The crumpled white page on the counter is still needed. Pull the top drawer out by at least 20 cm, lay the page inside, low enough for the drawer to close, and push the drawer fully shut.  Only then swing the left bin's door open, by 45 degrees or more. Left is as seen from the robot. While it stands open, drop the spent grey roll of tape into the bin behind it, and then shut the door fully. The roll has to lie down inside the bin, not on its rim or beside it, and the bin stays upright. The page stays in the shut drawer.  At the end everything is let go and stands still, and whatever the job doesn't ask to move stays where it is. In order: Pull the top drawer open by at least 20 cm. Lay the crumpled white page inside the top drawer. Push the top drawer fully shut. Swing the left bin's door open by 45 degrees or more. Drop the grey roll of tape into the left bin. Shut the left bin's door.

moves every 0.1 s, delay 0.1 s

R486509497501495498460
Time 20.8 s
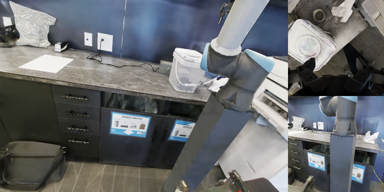C531 R621496468500600498575499434085

R473518494502490496460
R453532490504483493460
R437543487505478491490
R426551484506474489462
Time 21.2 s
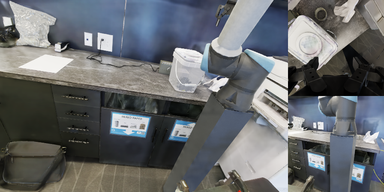C531 R615499468503600500579497439064

R419555482506471488477
R415558480507470488489
R414559479507469488489
R413560478507469488500
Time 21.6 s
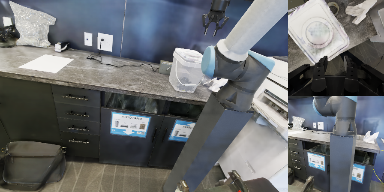C531 R597511464512599507591492459035

R413560477507469488500
R413560476508469488500
R413560476508469489500
R413560475509469489500
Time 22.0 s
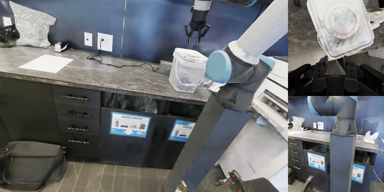C531 R576525460518597517597485482034

R414561475509469489500
R414561474509469489500
R414561474510469489500
R415561474510469489500
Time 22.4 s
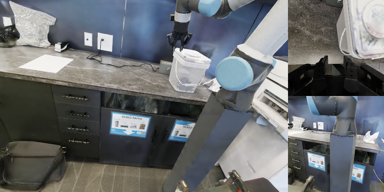C531 R555539455521593530597476506034

R415561474511469489500
R415560474511469489500
R414560474512470489500
R414560474512470490500
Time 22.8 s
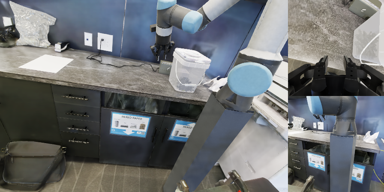C531 R534553449519588543590467528034

R414560474512470490500
R414560473513470490500
R415560473513470490500
R415560473514470490500
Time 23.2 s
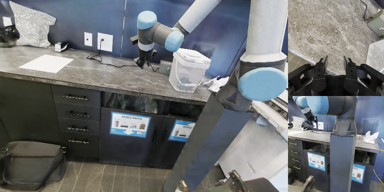C531 R513567443514582556578456545034

R415561473514471490500
R415561473514471491500
R415561472514471491500
R416561472514471491500
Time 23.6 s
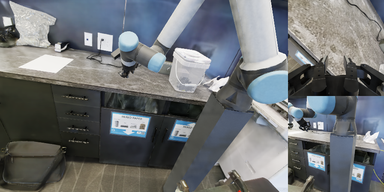C531 R492581437504574568561445556034

R416561472515471491500
R416561472515472491500
R416561472515472491500
R417561472516472491500
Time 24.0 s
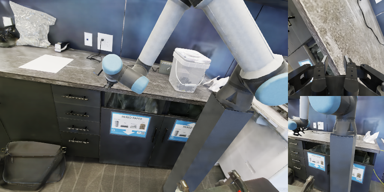C531 R471595431492565576543434562034

R417561472516473491500
R417562473516473492500
R417562474516473492500
R418562480516473492500
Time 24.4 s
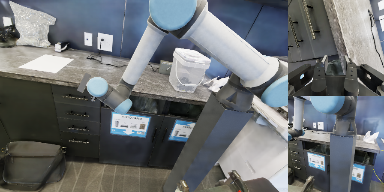C531 R450609424477556580524424560034

R420561484516473492500
R431554492514477493500
R442547497512480494500
R461533499508486496500
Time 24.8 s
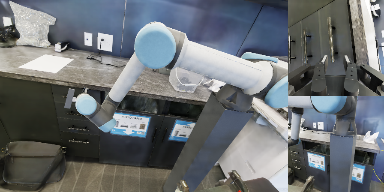C531 R431623421463547580507415553034

R477522500505491497500
R489513500503495498500
R496508501
R499506501
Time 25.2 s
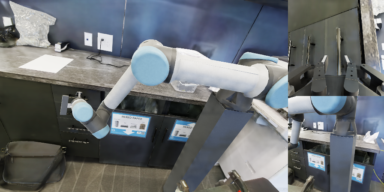C531 R423628420457544579500413549034

R501504501
R501503501
R501502501
hold
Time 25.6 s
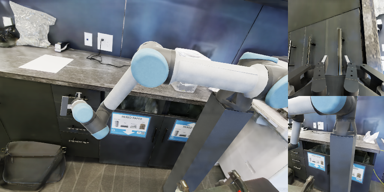C531 R423629420456544579499412548034

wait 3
R495502512
R490505525
R485508537
R481512545
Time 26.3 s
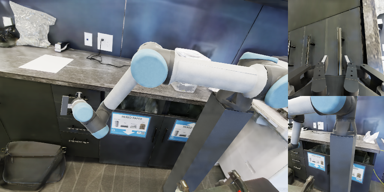C531 R422630423456544579499412548034

R480514545
R480516543
R485513532
R490509521
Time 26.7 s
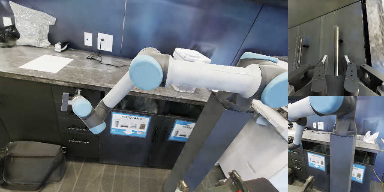C531 R417633433457544579499412548034

R494505512500500500492
R497503506500500500492
R498502503500500500485
R499501502500500500485
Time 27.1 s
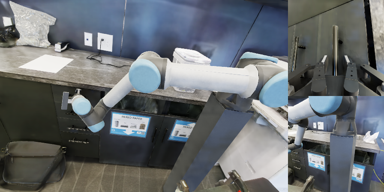C531 R415635437457544579499412548031

R499501501500500500489
R500501501500500500490
R500500501500500500493
R500500500500500500494
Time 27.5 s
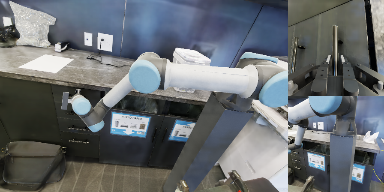C531 R415635438457544579499412548018

hold
hold
R500500486
R500499472
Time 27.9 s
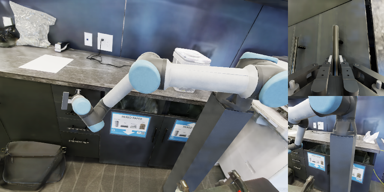C531 R415635438457544579499412548013

R500499451
R500499434
R500500421
R500500413
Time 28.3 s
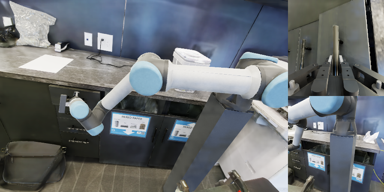C531 R415635429457544579500412548013

R500500408
R500500405
R500500404
R500500403
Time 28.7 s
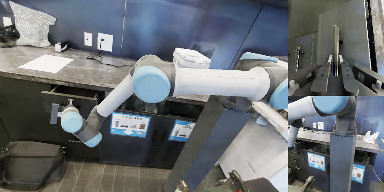C531 R415635409457543579500412548013

R500500409
R500500414
R500500426
R500500437
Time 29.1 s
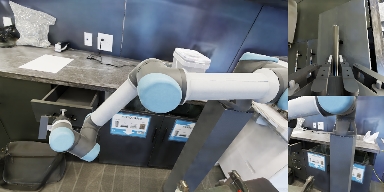C531 R416635388457543579500412548013

R500500455499499499521
R500500469499499499521
R500500481499500499521
R500500489499500500521
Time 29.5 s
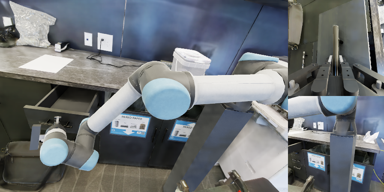C531 R416635376457544579499412548020

R499498493500500500509
R498496495
R498496497
R498496498
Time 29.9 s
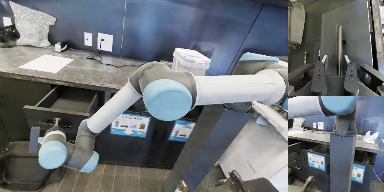C531 R416636374457544579499413548034

R498496499
R499497500
hold
hold
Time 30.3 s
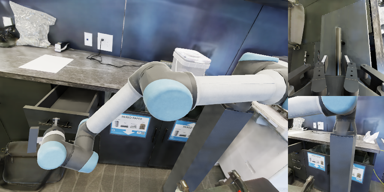C531 R416635374457544579499412548035

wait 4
R501502501
R501502501
hold
R509492491499500499500
R518482480
R535464479496500495500
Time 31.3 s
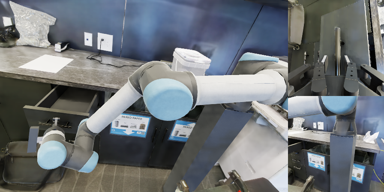C531 R416634374457544579499412548035

R550449480494499492500
R565442493492500489512
R576439506491500487512
R583442519491501486512
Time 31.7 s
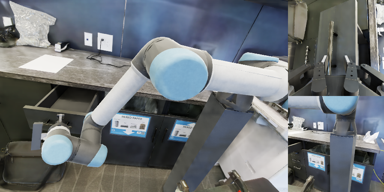C531 R427624370460550577494415552035

R587444528491501485512
R589447535491502485500
R590449538491502485500
R590450540491502485500
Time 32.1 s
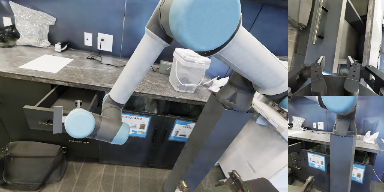C531 R446611376467560573484420558047

R590451541491502486500
R590452542491502486500
R589452542491502487500
R589453542491502487500
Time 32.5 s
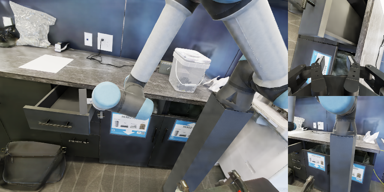C531 R468599386476568569476427564047

R589453542491502487500
R589454542491502487500
R590454541491502487500
R590454541491502488500
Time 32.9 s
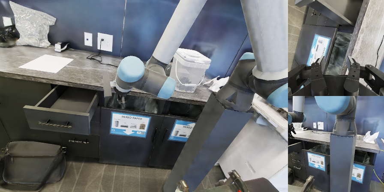C531 R489588397485575564469435569047

R590454541491502488500
R590455541491502489500
R591456541492502489500
R591456540492502489500
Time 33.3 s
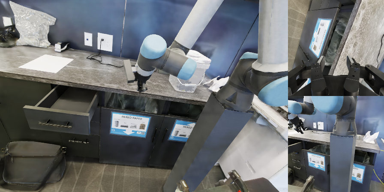C531 R510576407494581559464443574047

R591457540493502490500
R591457540493501490500
R591457540493501490500
R591458539494501491500
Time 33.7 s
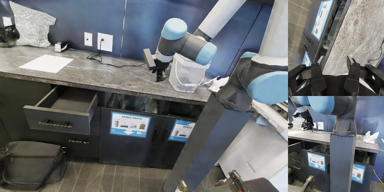C531 R532565418502584554461451578047

R591459539495502491500
R592459539496502491500
R592460539496502491500
R592461539497503491500
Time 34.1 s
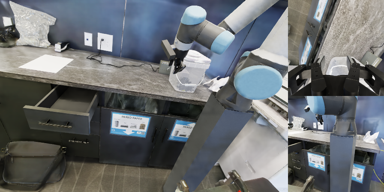C531 R553554428509586551458457580047

R592461539498503491500
R593463540498503491500
R593464541499504491500
R593469543498504491500
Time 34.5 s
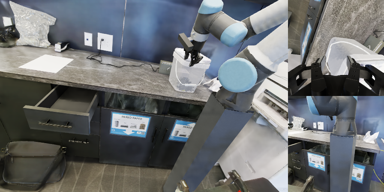C531 R575545439517586549457462582047

R593472545498504491500
R594479547497504491500
R595483548496503492500
R595492549496502493500
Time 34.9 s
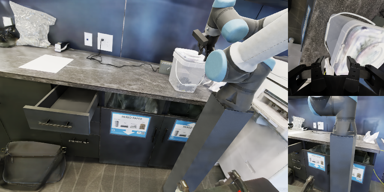C531 R597538450525585547457466584047

R595500549495501495500
R594512549495499497500
R593524548495498499500
R590536546496496501500
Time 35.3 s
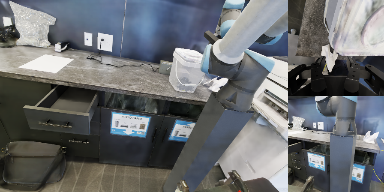C531 R619537462529585543457472586047

R587546544497494502500
R581555539501492503500
R576561536504491504500
R562559529506491504500
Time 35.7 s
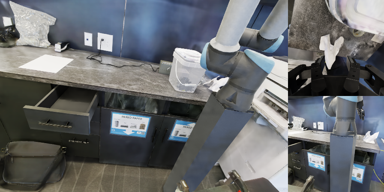C531 R640547474526587542453473584047

R550554523507491504500
R533539515506493503500
R520526508504496502500
R510515504502498501500
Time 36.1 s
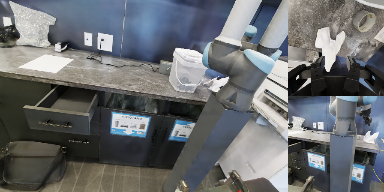C531 R653559480520585548448468579047

R504508502
R502504501
R500503500
hold
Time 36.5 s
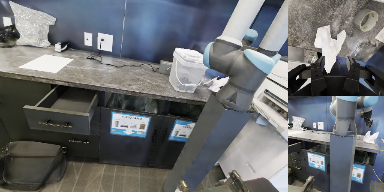C531 R655562481520585550447466578047

hold
hold
hold
hold
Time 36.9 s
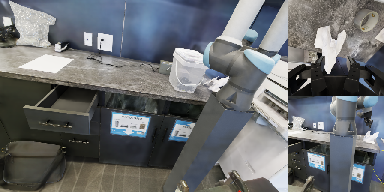C531 R655562481519585550447466578047

R502510507
R505521513
R507532520
R509539524
R510542526
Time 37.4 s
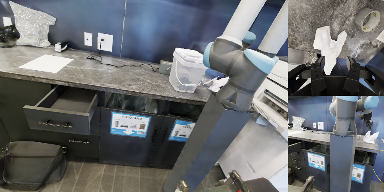C531 R656567483519585549448466578047

R510543526
R509540524
R508537522
R506526516
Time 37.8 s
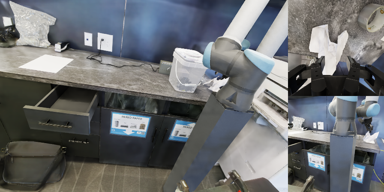C531 R658576489519585549448466578047

R504517511
R502508506501500500460
R501503503501500500460
R500500501501500500460
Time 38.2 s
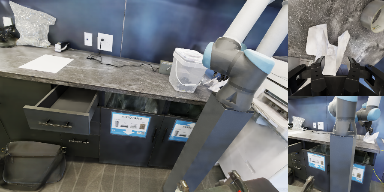C531 R659581492519585550448466578047

R500498501
R500496500500500500467
R500494500500500500479
R499484498500500500481
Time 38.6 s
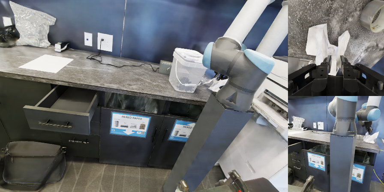C531 R659581492519585550448466578019

R499473496500500500482
R498467495500500500482
R498464494
R498472495
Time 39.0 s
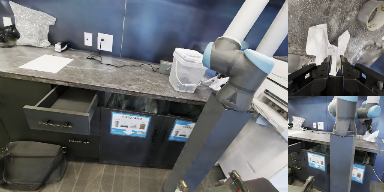C531 R659576491519585550448466578018

R499481496
R499489498
R500494499
R500497500
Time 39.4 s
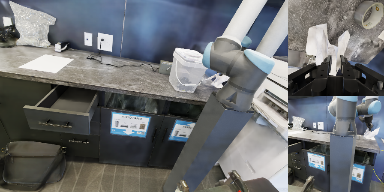C531 R658571490519585550448466578018

hold
hold
hold
hold
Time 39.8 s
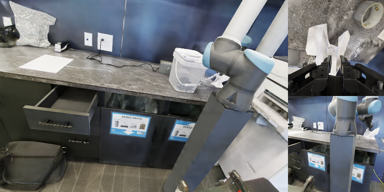C531 R658570490519585550448466578018

hold
R496483498500502499490
R492466495500504499490
R484443492500507498490
R477424489501509498490
R470412487501510497490
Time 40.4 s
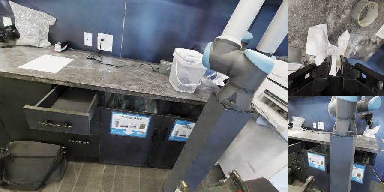C531 R657563490521584549450466579018

R465404486501510497490
R460401484502510498490
R457400483502510498490
R451402481502510499490
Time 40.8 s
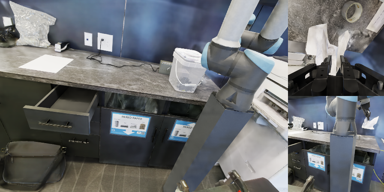C531 R649542487527584548456466583018

R446405478501510501490
R435416475500510503490
R426426472500509506490
R415444468499507508490
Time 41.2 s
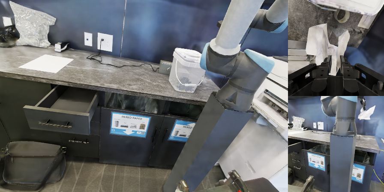C531 R637520482530583546463466586018

R407459466498506511490
R401474464497504512490
R398485463496504513490
R397494462495503514490
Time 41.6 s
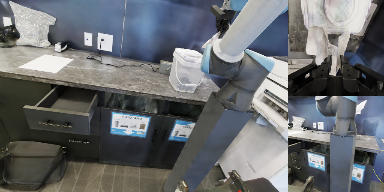C531 R615509474525587543471464589018

R397500461495503514490
R397506461494503515490
R397510460494503515490
R398518462494503515490
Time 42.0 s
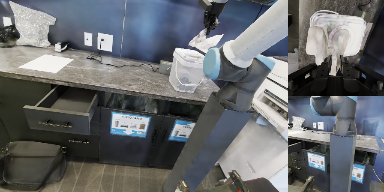C531 R590509465515591539477465591018

R398525463494503515490
R400533465495503514490
R401540466495504514490
R402544468495504514490
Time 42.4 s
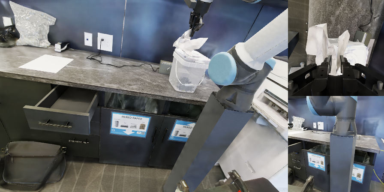C531 R566514456505594534484467593018

R403548468496504514490
R404550468495505514490
R405552467495505514490
R405553467495505514490
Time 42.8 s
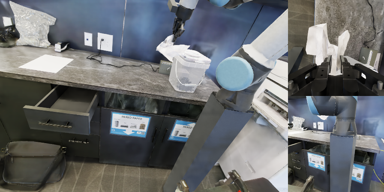C531 R543525448495595531491469595018

R405554467495505514490
R405554467495505514490
R405553467495505514490
R405553466495506514490
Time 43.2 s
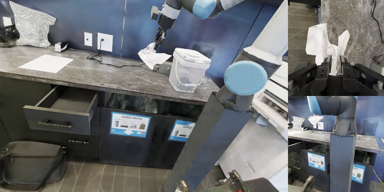C531 R521538441485595527498472596018

R405553466495506514490
R405553466495506514490
R406554465495506515490
R406554465495506515490
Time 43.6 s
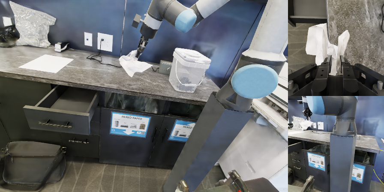C531 R499550433476594524506477597018

R406554465495506515490
R406555465495506515490
R406555465496506515490
R407556465496506515490
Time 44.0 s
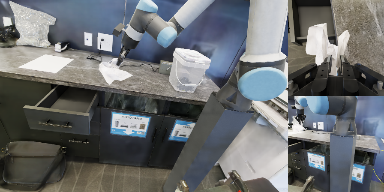C531 R476562425465591522514482597018

R407557466496506516490
R408559467496507516490
R409560469497507516490
R411565474498509516490
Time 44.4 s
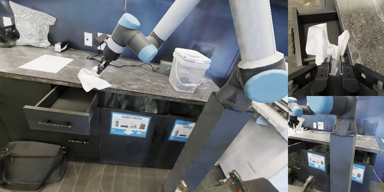C531 R454575417455587521521487597017

R413569478499511515490
R424576485499512514490
R435581491500512512490
R455585494500509509490
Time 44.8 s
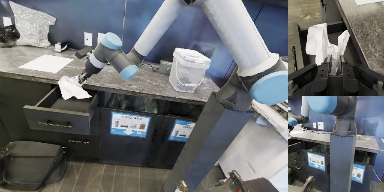C531 R434591412447581524530492595017

R472586496500506506490
R485581497500504503490
R493575498
R497563498
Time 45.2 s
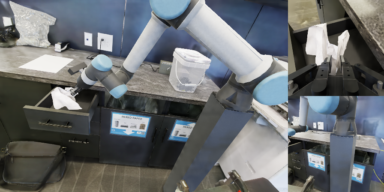C531 R425610411443578527537494593017

R499553498
R500538498500500500529
R500526498500500500529
R500516498500500500529
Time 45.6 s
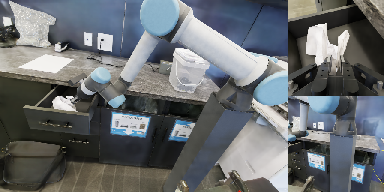C531 R424623411444578528537494593017

R500509498500500500529
R508496494500500500521
R515484491500500500506
R523468487
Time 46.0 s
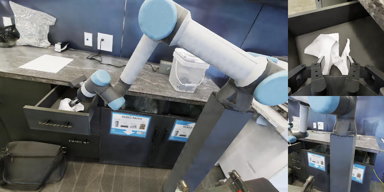C531 R425625411444578528537494593046

R528454484
R527450485
R525451486
R518463490
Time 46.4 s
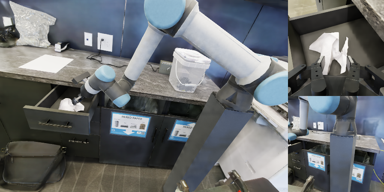C531 R431617408444578528537494593046

R511475493
R506485496
R502491497
R501494498
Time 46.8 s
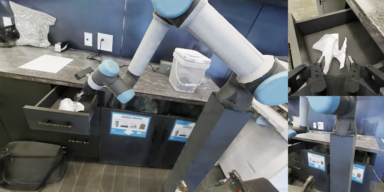C531 R434610406444578528537494593046

R500496499
R500497499
R500498499
hold
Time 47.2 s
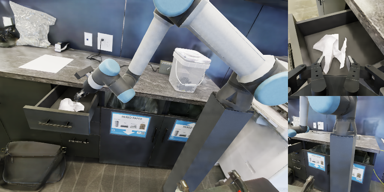C531 R435609406444578528537494593046

hold
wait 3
R497496487505505499500
R495492474509511498500
R489495455515516497500
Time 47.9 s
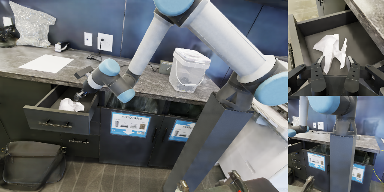C531 R434609405444578529538493592046

R485500440518520496500
R480510430520521496460
R478519424521522497460
R476532426522522497460
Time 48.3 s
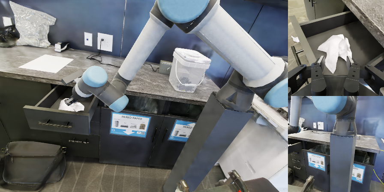C531 R431608393452574547551480583046

R476543430522522498490
R479551449521520499470
R482556467519518499485
R488546488514512499500
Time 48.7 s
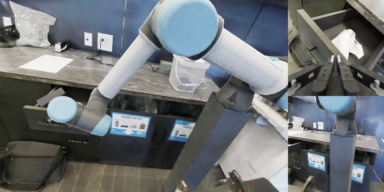C531 R425617377464565567565466568006

R493535505509508499500
R497523514505505499500
R499515520503502499500
R501510526
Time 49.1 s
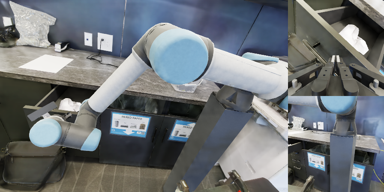C531 R422625375470558576570460559003

R501507531
R501506543
R502505555
R502505570
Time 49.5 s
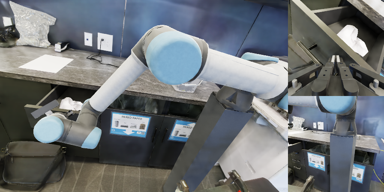C531 R422626382470557576570459558003

R502505581
R502505588
R502505593
R503505595
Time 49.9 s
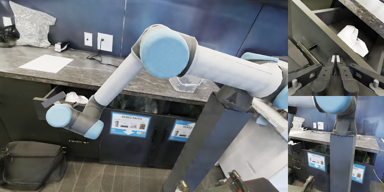C531 R421626399470557576570459558003

R503505595
R503505591
R503505587
R503506574
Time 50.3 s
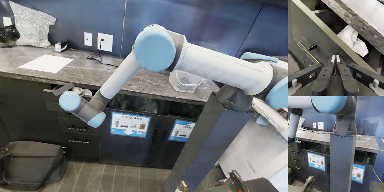C531 R421626421470557576570459558003

R503506563
R503505546
R503505532
R503505520
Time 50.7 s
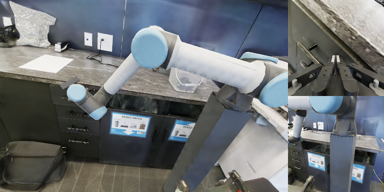C531 R421626436470557577570459558003

R503505512
R502505508
R502505505
R502505504
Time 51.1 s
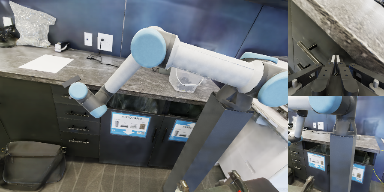C531 R421626439470557577570459558003

R502504502
R500500500
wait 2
R500499499
R500499494
R508496479500501501497
R515493463
R538497455499507503497
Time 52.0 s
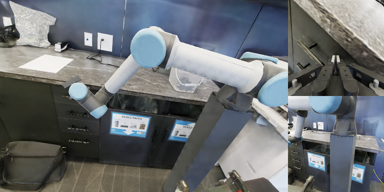C531 R422627438471557577570459558003

R558502452499512505497
R576512459498517507500
R589521467497520508500
R595529476497522509500
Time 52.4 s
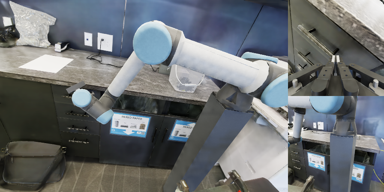C531 R434628429476558578576462552002

R599534482497522510499
R600537487497523510533
R600539490497522510533
R601541491497522509533
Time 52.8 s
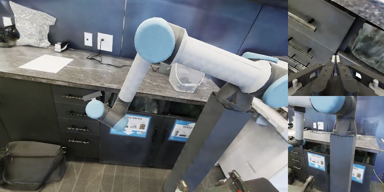C531 R458637425486559580587469538002

R602544492497522509533
R602545493497523509521
R603546494497523509505
R603546495497523508500
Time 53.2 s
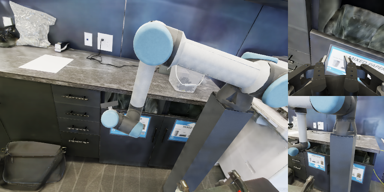C531 R482648423497560580595477521034

R603546495497523508500
R603546495498524508500
R603546495498524508500
R604546495500526509500
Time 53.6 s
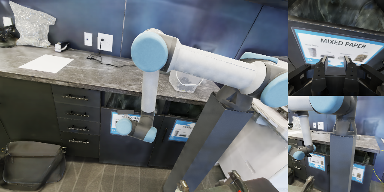C531 R506659423508562578599484503034

R604545496501527509500
R603544497504529509500
R601543499506530509500
R588537501508528508500
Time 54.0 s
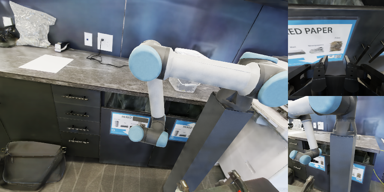C531 R531671422520563575598491481034

R576531503509526506500
R553521503507519504500
R534512502505512502500
R519506501503507501500
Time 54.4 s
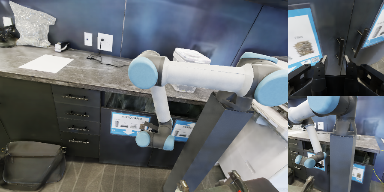C531 R550679423533560573592498460034

R509502500502503501500
R504500500
hold
hold
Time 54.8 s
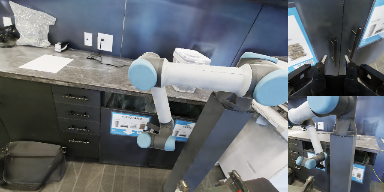C531 R553680424536559572590500456034

hold
hold
R504508510
R508516520
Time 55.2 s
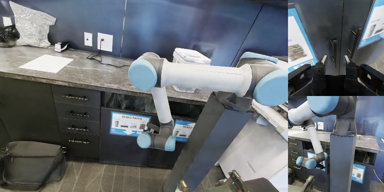C531 R553680424536559573590501456034

R513524530
R516530537
R517530538
R517530537
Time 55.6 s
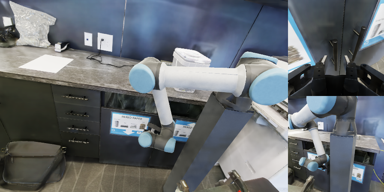C531 R556685430535559573590500456034

R513522528
R509515519
R505509512500500500492
R502505507500500500492
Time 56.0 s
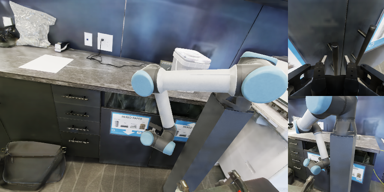C531 R559690437535559573590500456034

R501503504500500500485
R500502503500500500485
R500501501500500500488
R499500500500500500489
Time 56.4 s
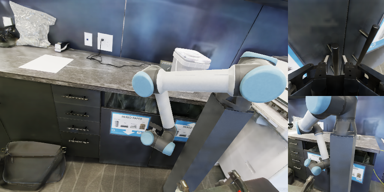C531 R560691438535559573590500456023

R499500500500500500493
R500500500500500500494
hold
hold
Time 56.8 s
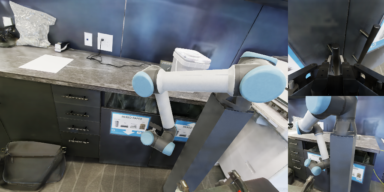C531 R560692438535559573590500456015

R498500487500502500500
R497500474500504500500
R494499456500507500500
R491499442500509500500
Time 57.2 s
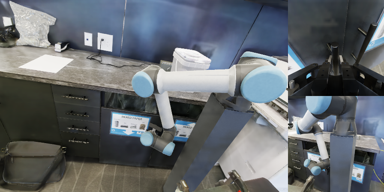C531 R560692436537559572589500455014

R488498431500511500500
R485498425500512500500
R482497421500513500500
R479497420500513500500
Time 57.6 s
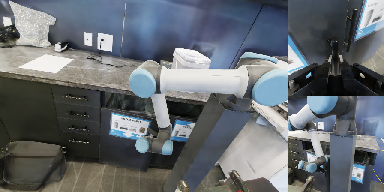C531 R557692421542559569585500447014

R475496420500514499500
R471496421500514499500
R467496423501514499500
R464496424501514500500
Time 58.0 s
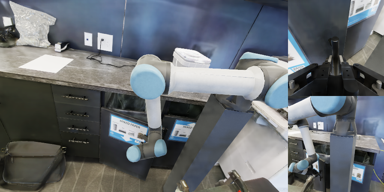C531 R551692402550559563579500438014

R460497426501513500500
R456497427500513500500
R452497430500513500500
R449497431500514500500
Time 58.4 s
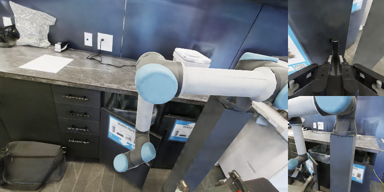C531 R542692385557559558571500430014

R446497434500514500500
R443496436500514500500
R440496440500514500500
R439497443500513500500
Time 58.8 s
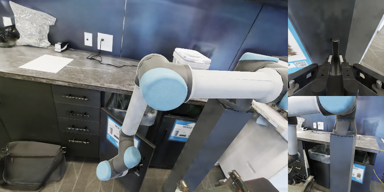C531 R530692370563559551563500422014

R441497450500512500500
R443498455500511500500
R451498463500510500500
R458498470500508500500
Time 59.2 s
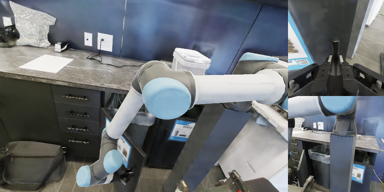C531 R516692357568559544554500416014

R471498479500506500521
R482499486501504500521
R490499492501502500521
R496500495501501500521
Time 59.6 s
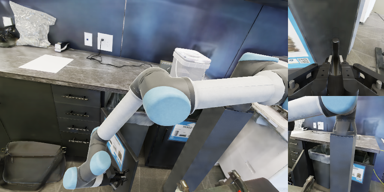C531 R507692352570559540549500413020

R499500497500500500508
R501500498
R502500498
R502500499
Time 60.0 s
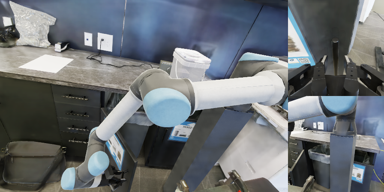C531 R506692351570559540549500413034

hold
hold
hold
hold
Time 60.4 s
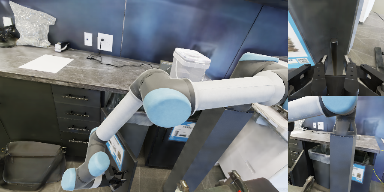C531 R507692351571559540549500413034

hold
R498499500
R498499500
R498499500
R487486495
R476474491499500501500
R469451494496500502500
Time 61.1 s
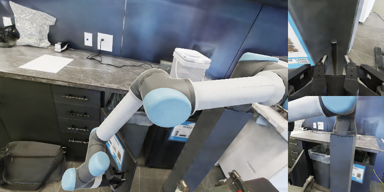C531 R507691350571559540549500413034

R465432498494500502500
R469417512492499503500
R475409524491499503500
R484406538490498503500
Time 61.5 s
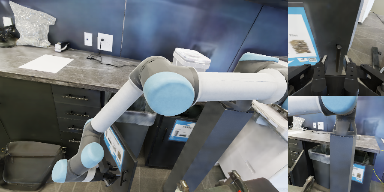C531 R499677350569562537549497413034

R491407548490498503500
R499410557490498502500
R505413564490498502500
R512418570490498502500
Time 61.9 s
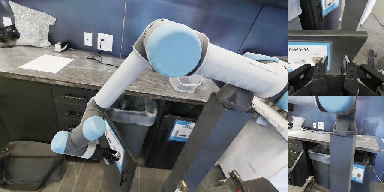C531 R495655360567566533551491414034

R518423575490499502500
R523427578490499502500
R527431581490499502500
R530434582490499502500
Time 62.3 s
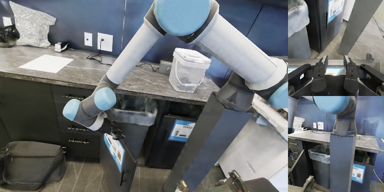C531 R498635377566570528552484416034

R532436583490499503500
R533438584490499503500
R534439584490499503500
R534440585490499504500
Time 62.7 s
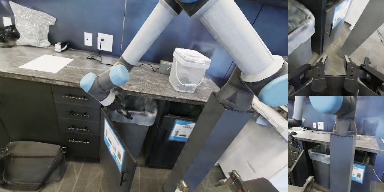C531 R505620397564573522553478418034

R535441585490499504500
R535443587490499504500
R536445588490499505500
R536449590490499505500
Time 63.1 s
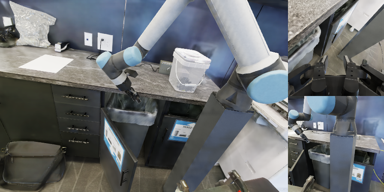C531 R513605417562577516555473421034

R536453592490500505500
R537458594490499505500
R537461595490499505500
R538464596491499506500
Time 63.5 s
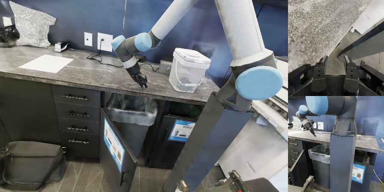C531 R520594439558581510557469424034

R539465597491499506500
R539467597491499507500
R539468598491499507500
R539468598491498507500
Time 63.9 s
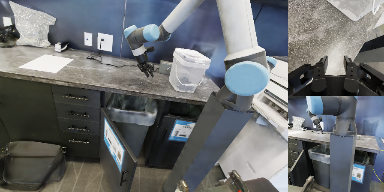C531 R529585462554584504559465427034

R539468598491498508500
R540468598491497508500
R541469598492497509500
R543469597492497510500
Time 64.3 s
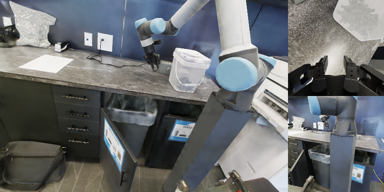C531 R538578485549587498563464431034

R545469596493497510500
R550470594493497511500
R555472591494497512500
R567478580495497514500
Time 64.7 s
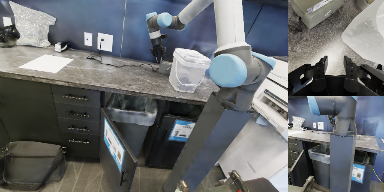C531 R548570508541591494568465435034

R577483570496498516500
R588490555496499518500
R596493542497500520500
R601498531497501521500
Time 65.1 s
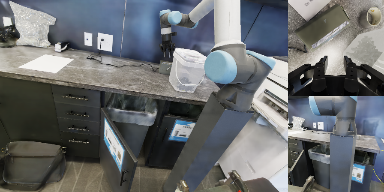C531 R565566526529595490573471438034

R605503521496502522500
R606509511495504523500
R606514504494505523500
R600523491494507524500
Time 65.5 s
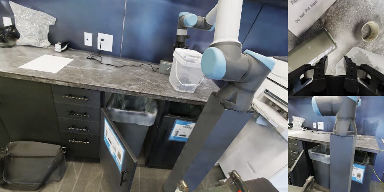C531 R589566532512598486576482438034

R594531481495508524500
R576535476496509521500
R560537474498508519500
R539529480499506513500
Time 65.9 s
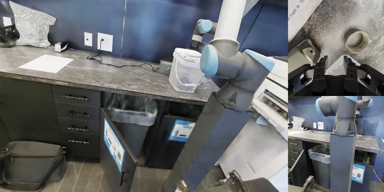C531 R611572530492598482575494434034

R523521486499504509500
R512514491499502505500
R506509495499501502500
R503506497
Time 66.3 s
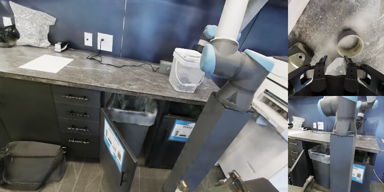C531 R618577526483597482572500431034

R502505498
R501504498
R501503499
hold
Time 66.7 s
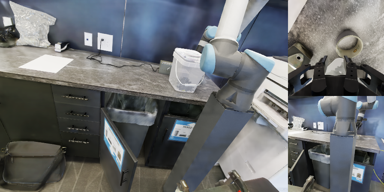C531 R619578525482597481572500431034

hold
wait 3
R499514499
R499530498
R498544497
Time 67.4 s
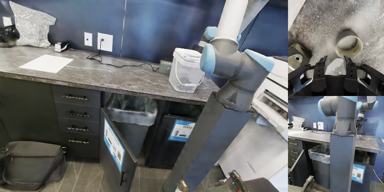C531 R619579525482597481572500431034

R497554496
R496554495
R495552495
R495538496
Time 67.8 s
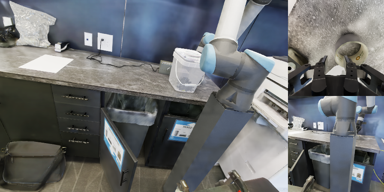C531 R619591525482597481572500431034

R496525497
R497513498500500501466
R497505498500500501466
R498499499500500501466
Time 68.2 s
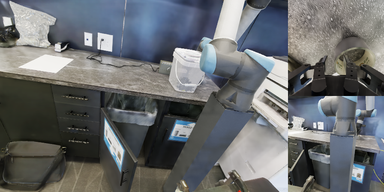C531 R618598524482597481572500431034

R498495499
R499492500500500500479
R500489500500500500493
R500480506500500500493
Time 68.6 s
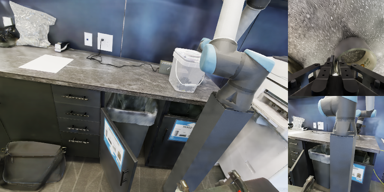C531 R618599524482596481572500431007

R500471511500500500493
R500466515
R500463518
R500469515
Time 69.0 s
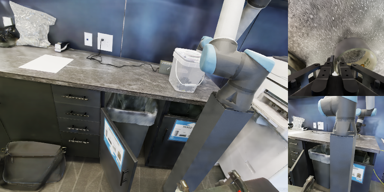C531 R618595525482596481572500431007

R500476512
R500483508
R500487506
R500490504
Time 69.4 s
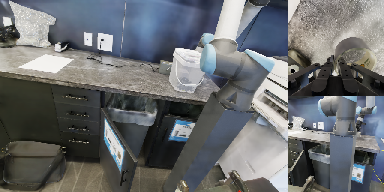C531 R618590527482596480572500431007

R500491504
R500492503
R500494502
R500496501
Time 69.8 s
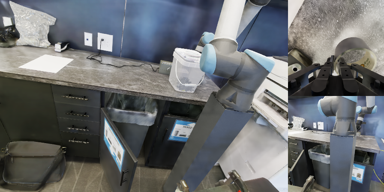C531 R618589528482596481572500431007

hold
hold
hold
R500502499
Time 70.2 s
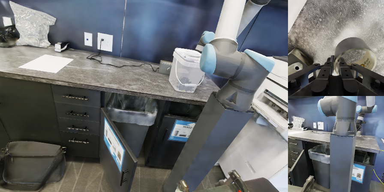C531 R618587528482597481572500431007

R500502499
R500502499
R500502499
R500502499
R500502499
R500502499
R496490507502494496493
R491478515505487492493
R480462525509477486493
R470448533512469481493
R455439534514463477493
R443433532514460475493
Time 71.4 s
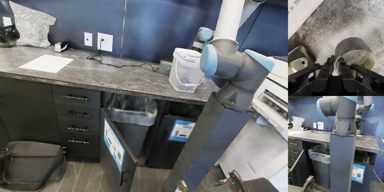C531 R614581533494599485582496443007

R430433523514459474493
R420435515513460474493
R411445504511462476493
R404455496510463477493
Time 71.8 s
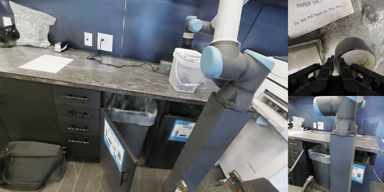C531 R598567538518598497594482472007

R400469488509465479493
R398480482508467480493
R398490475508469482493
R399499468507470482493
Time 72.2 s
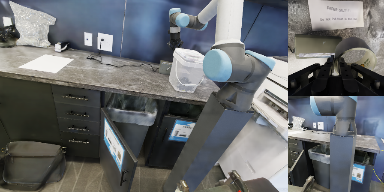C531 R575560536534593512594466498007

R405508456507472483493
R411515447507473483493
R423520434507476484493
R434524424507477485493
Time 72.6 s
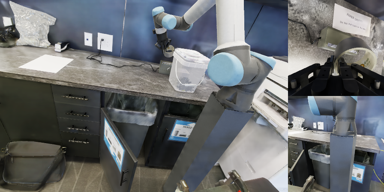C531 R552561526542587526586453517007

R447526415507480486493
R456528408507481487493
R464529404507482488493
R470529402507483489493
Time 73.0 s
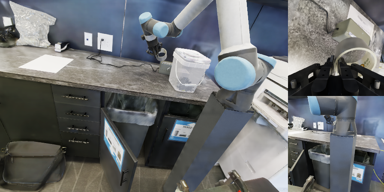C531 R538567506546580539576442529007

R474530401507483490493
R477530400507483490493
R479530400508483491493
R481530399508482491493
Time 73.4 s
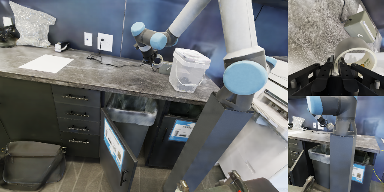C531 R531575483546573550566434536007

R482531400508482492493
R483532400508481492493
R483535400508481492493
R483536401509480493493
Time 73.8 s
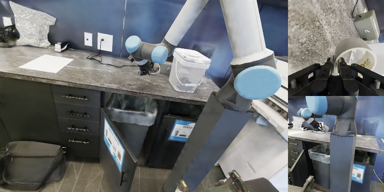C531 R526582458543566561555427540007

R483542403509479493493
R483546406509478493493
R482557414509478493493
R482566422509477493493
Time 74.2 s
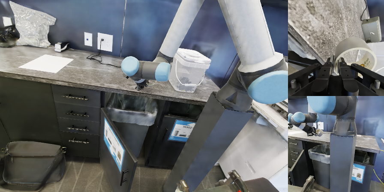C531 R522592435535559572543421543007

R480578436509478493493
R479587448509478493493
R478594465509479492493
R478599479509479491493
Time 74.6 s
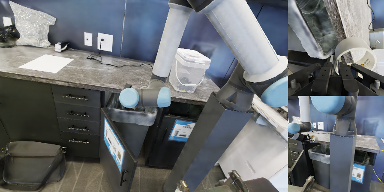C531 R518610419524552582530416544007

R478594506511481489493
R478588529512483487493
R480569554515487486493
R484551571516491486493
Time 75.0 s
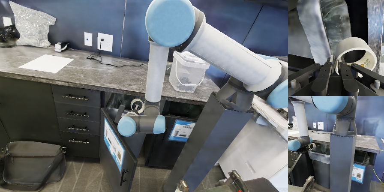C531 R512633418514543589516410541007

R489532577513495490493
R493519577510497493493
R497510574506499496493
R498505572504500498493
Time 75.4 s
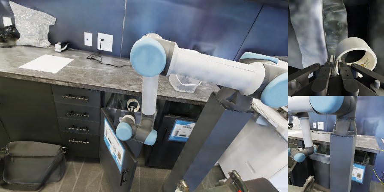C531 R508643435512532594505405531007

R498503571
R497502571
R497502566
R497502561
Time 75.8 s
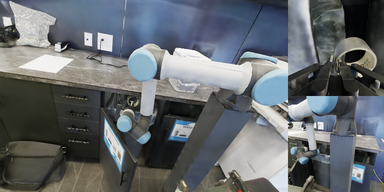C531 R507644452512529595504404529007

R498501545500500500535
R498501531500500500535
R499500518500500500535
R499500510500500500535
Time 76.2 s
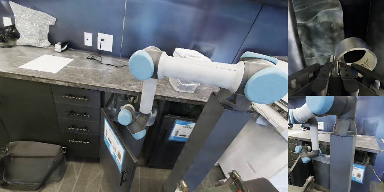C531 R506644463512529595503404529013

R499500505500500500524
R499500503500500500509
R500500502
hold
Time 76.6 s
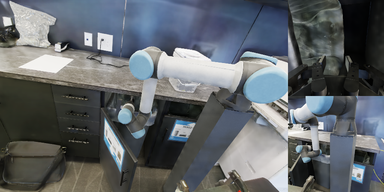C531 R506644465512529595503404529042

hold
hold
hold
hold
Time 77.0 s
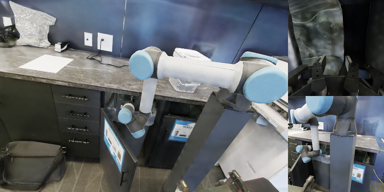C531 R506644465512529595503404529042

hold
hold
hold
hold
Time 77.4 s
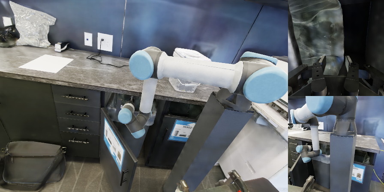C531 R506644465512529595503404529042

hold
hold
hold
hold
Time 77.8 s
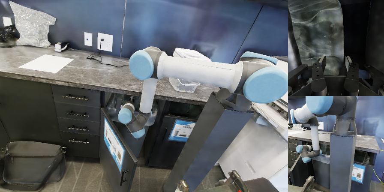C531 R506644465512529595504404529042

R500498484499500500460
R499497467498500500460
R498495444496500501460
R497492425494500501490
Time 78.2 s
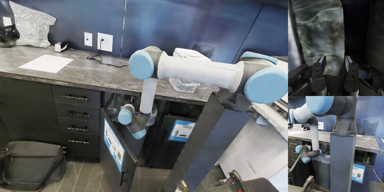C531 R507645462512530595503405530035

R492491411492500502472
R487491402490500502487
R480492399489500502500
R475493397487500502500
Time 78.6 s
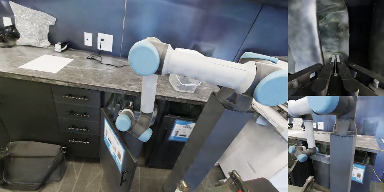C531 R505643442511537592504407536002

R471494396486501502500
R468494396485501502499
R467494396484501503499
R466494396484501503499
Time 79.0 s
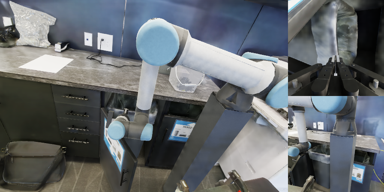C531 R499643417511547588505412547002

R465497397484501503499
R464500398484500503499
R470517413487500502499
R475534427490500502499
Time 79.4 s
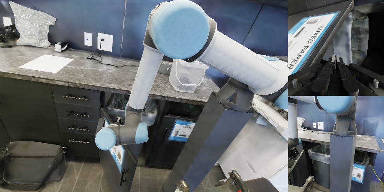C531 R491643393510558581507419558002

R484548448493500501499
R491559465496500501499
R503550483
R511538495
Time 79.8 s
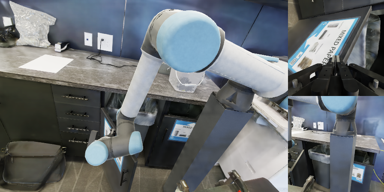C531 R487653379510564577508423563002

R517524503
R519513507
R524507512
R528503517
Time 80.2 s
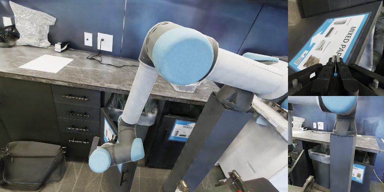C531 R491660379509564576508423564002

R539501528
R549501538
R556500549
R561500557
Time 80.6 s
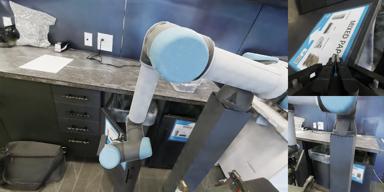C531 R499661384509564576508423564002

R561500565
R560499571
R555499576
R551499580
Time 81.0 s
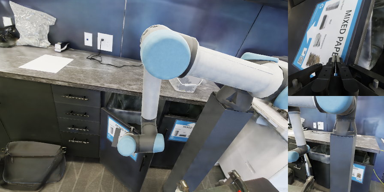C531 R513661399509564576508423564002

R544499584
R539499586
R532499584
R526499581
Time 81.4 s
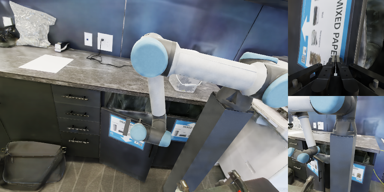C531 R523661419509564576508424564002

R518499566
R512499552
R507500535
R504500524
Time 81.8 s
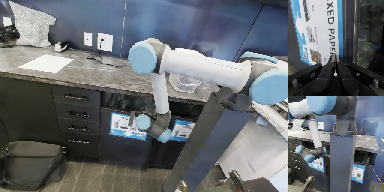C531 R528661435509564576508423564002

R502500514
R500500508
R499500505
R499500503
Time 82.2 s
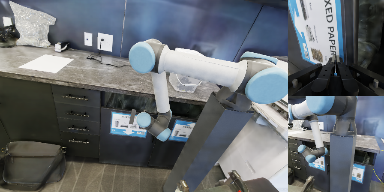C531 R529661439510564576508423564002

R499501502
R499501502
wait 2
R499496489
R500491477
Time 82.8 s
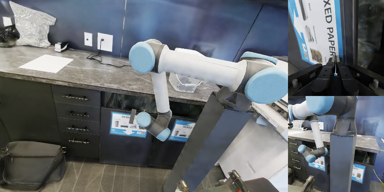C531 R529661440509564576508423564002

R497481460500500500540
R495471448500500500540
R492464443500500500540
R490459442500500500540
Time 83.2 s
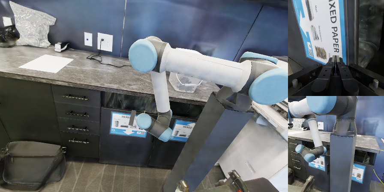C531 R528658432510565576508424564008

R490461449500500500540
R491465457501500500531
R493474470501500500519
R496482481501500500519
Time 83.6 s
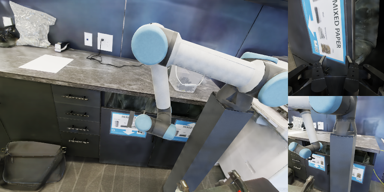C531 R526649420510565576508424564046

R497489489501500500509
R499493494
R499495497
R499496498
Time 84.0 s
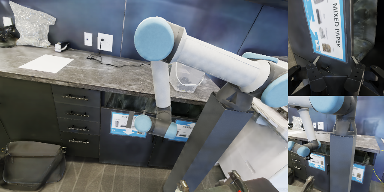C531 R525647417510564576508424564060

R499497499
R500498499
hold
hold
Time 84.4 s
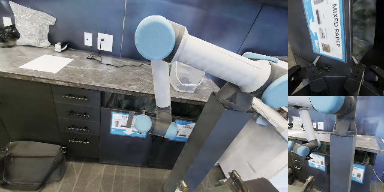C531 R525646416510564576508423563060

hold
hold
hold
hold
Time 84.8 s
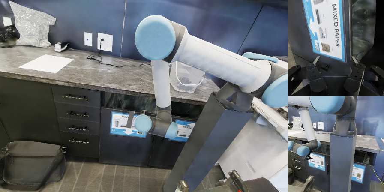C531 R525645416510564576508423563060

hold
hold
hold
hold
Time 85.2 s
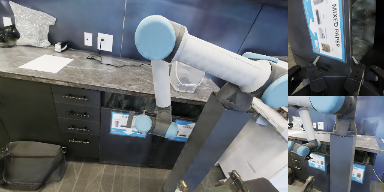C531 R525645416510564576508423563060

hold
hold
hold
hold
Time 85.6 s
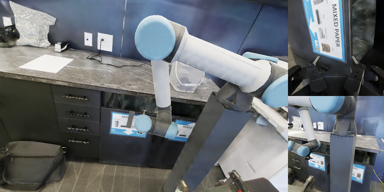C531 R525646416510564576508423563060

done
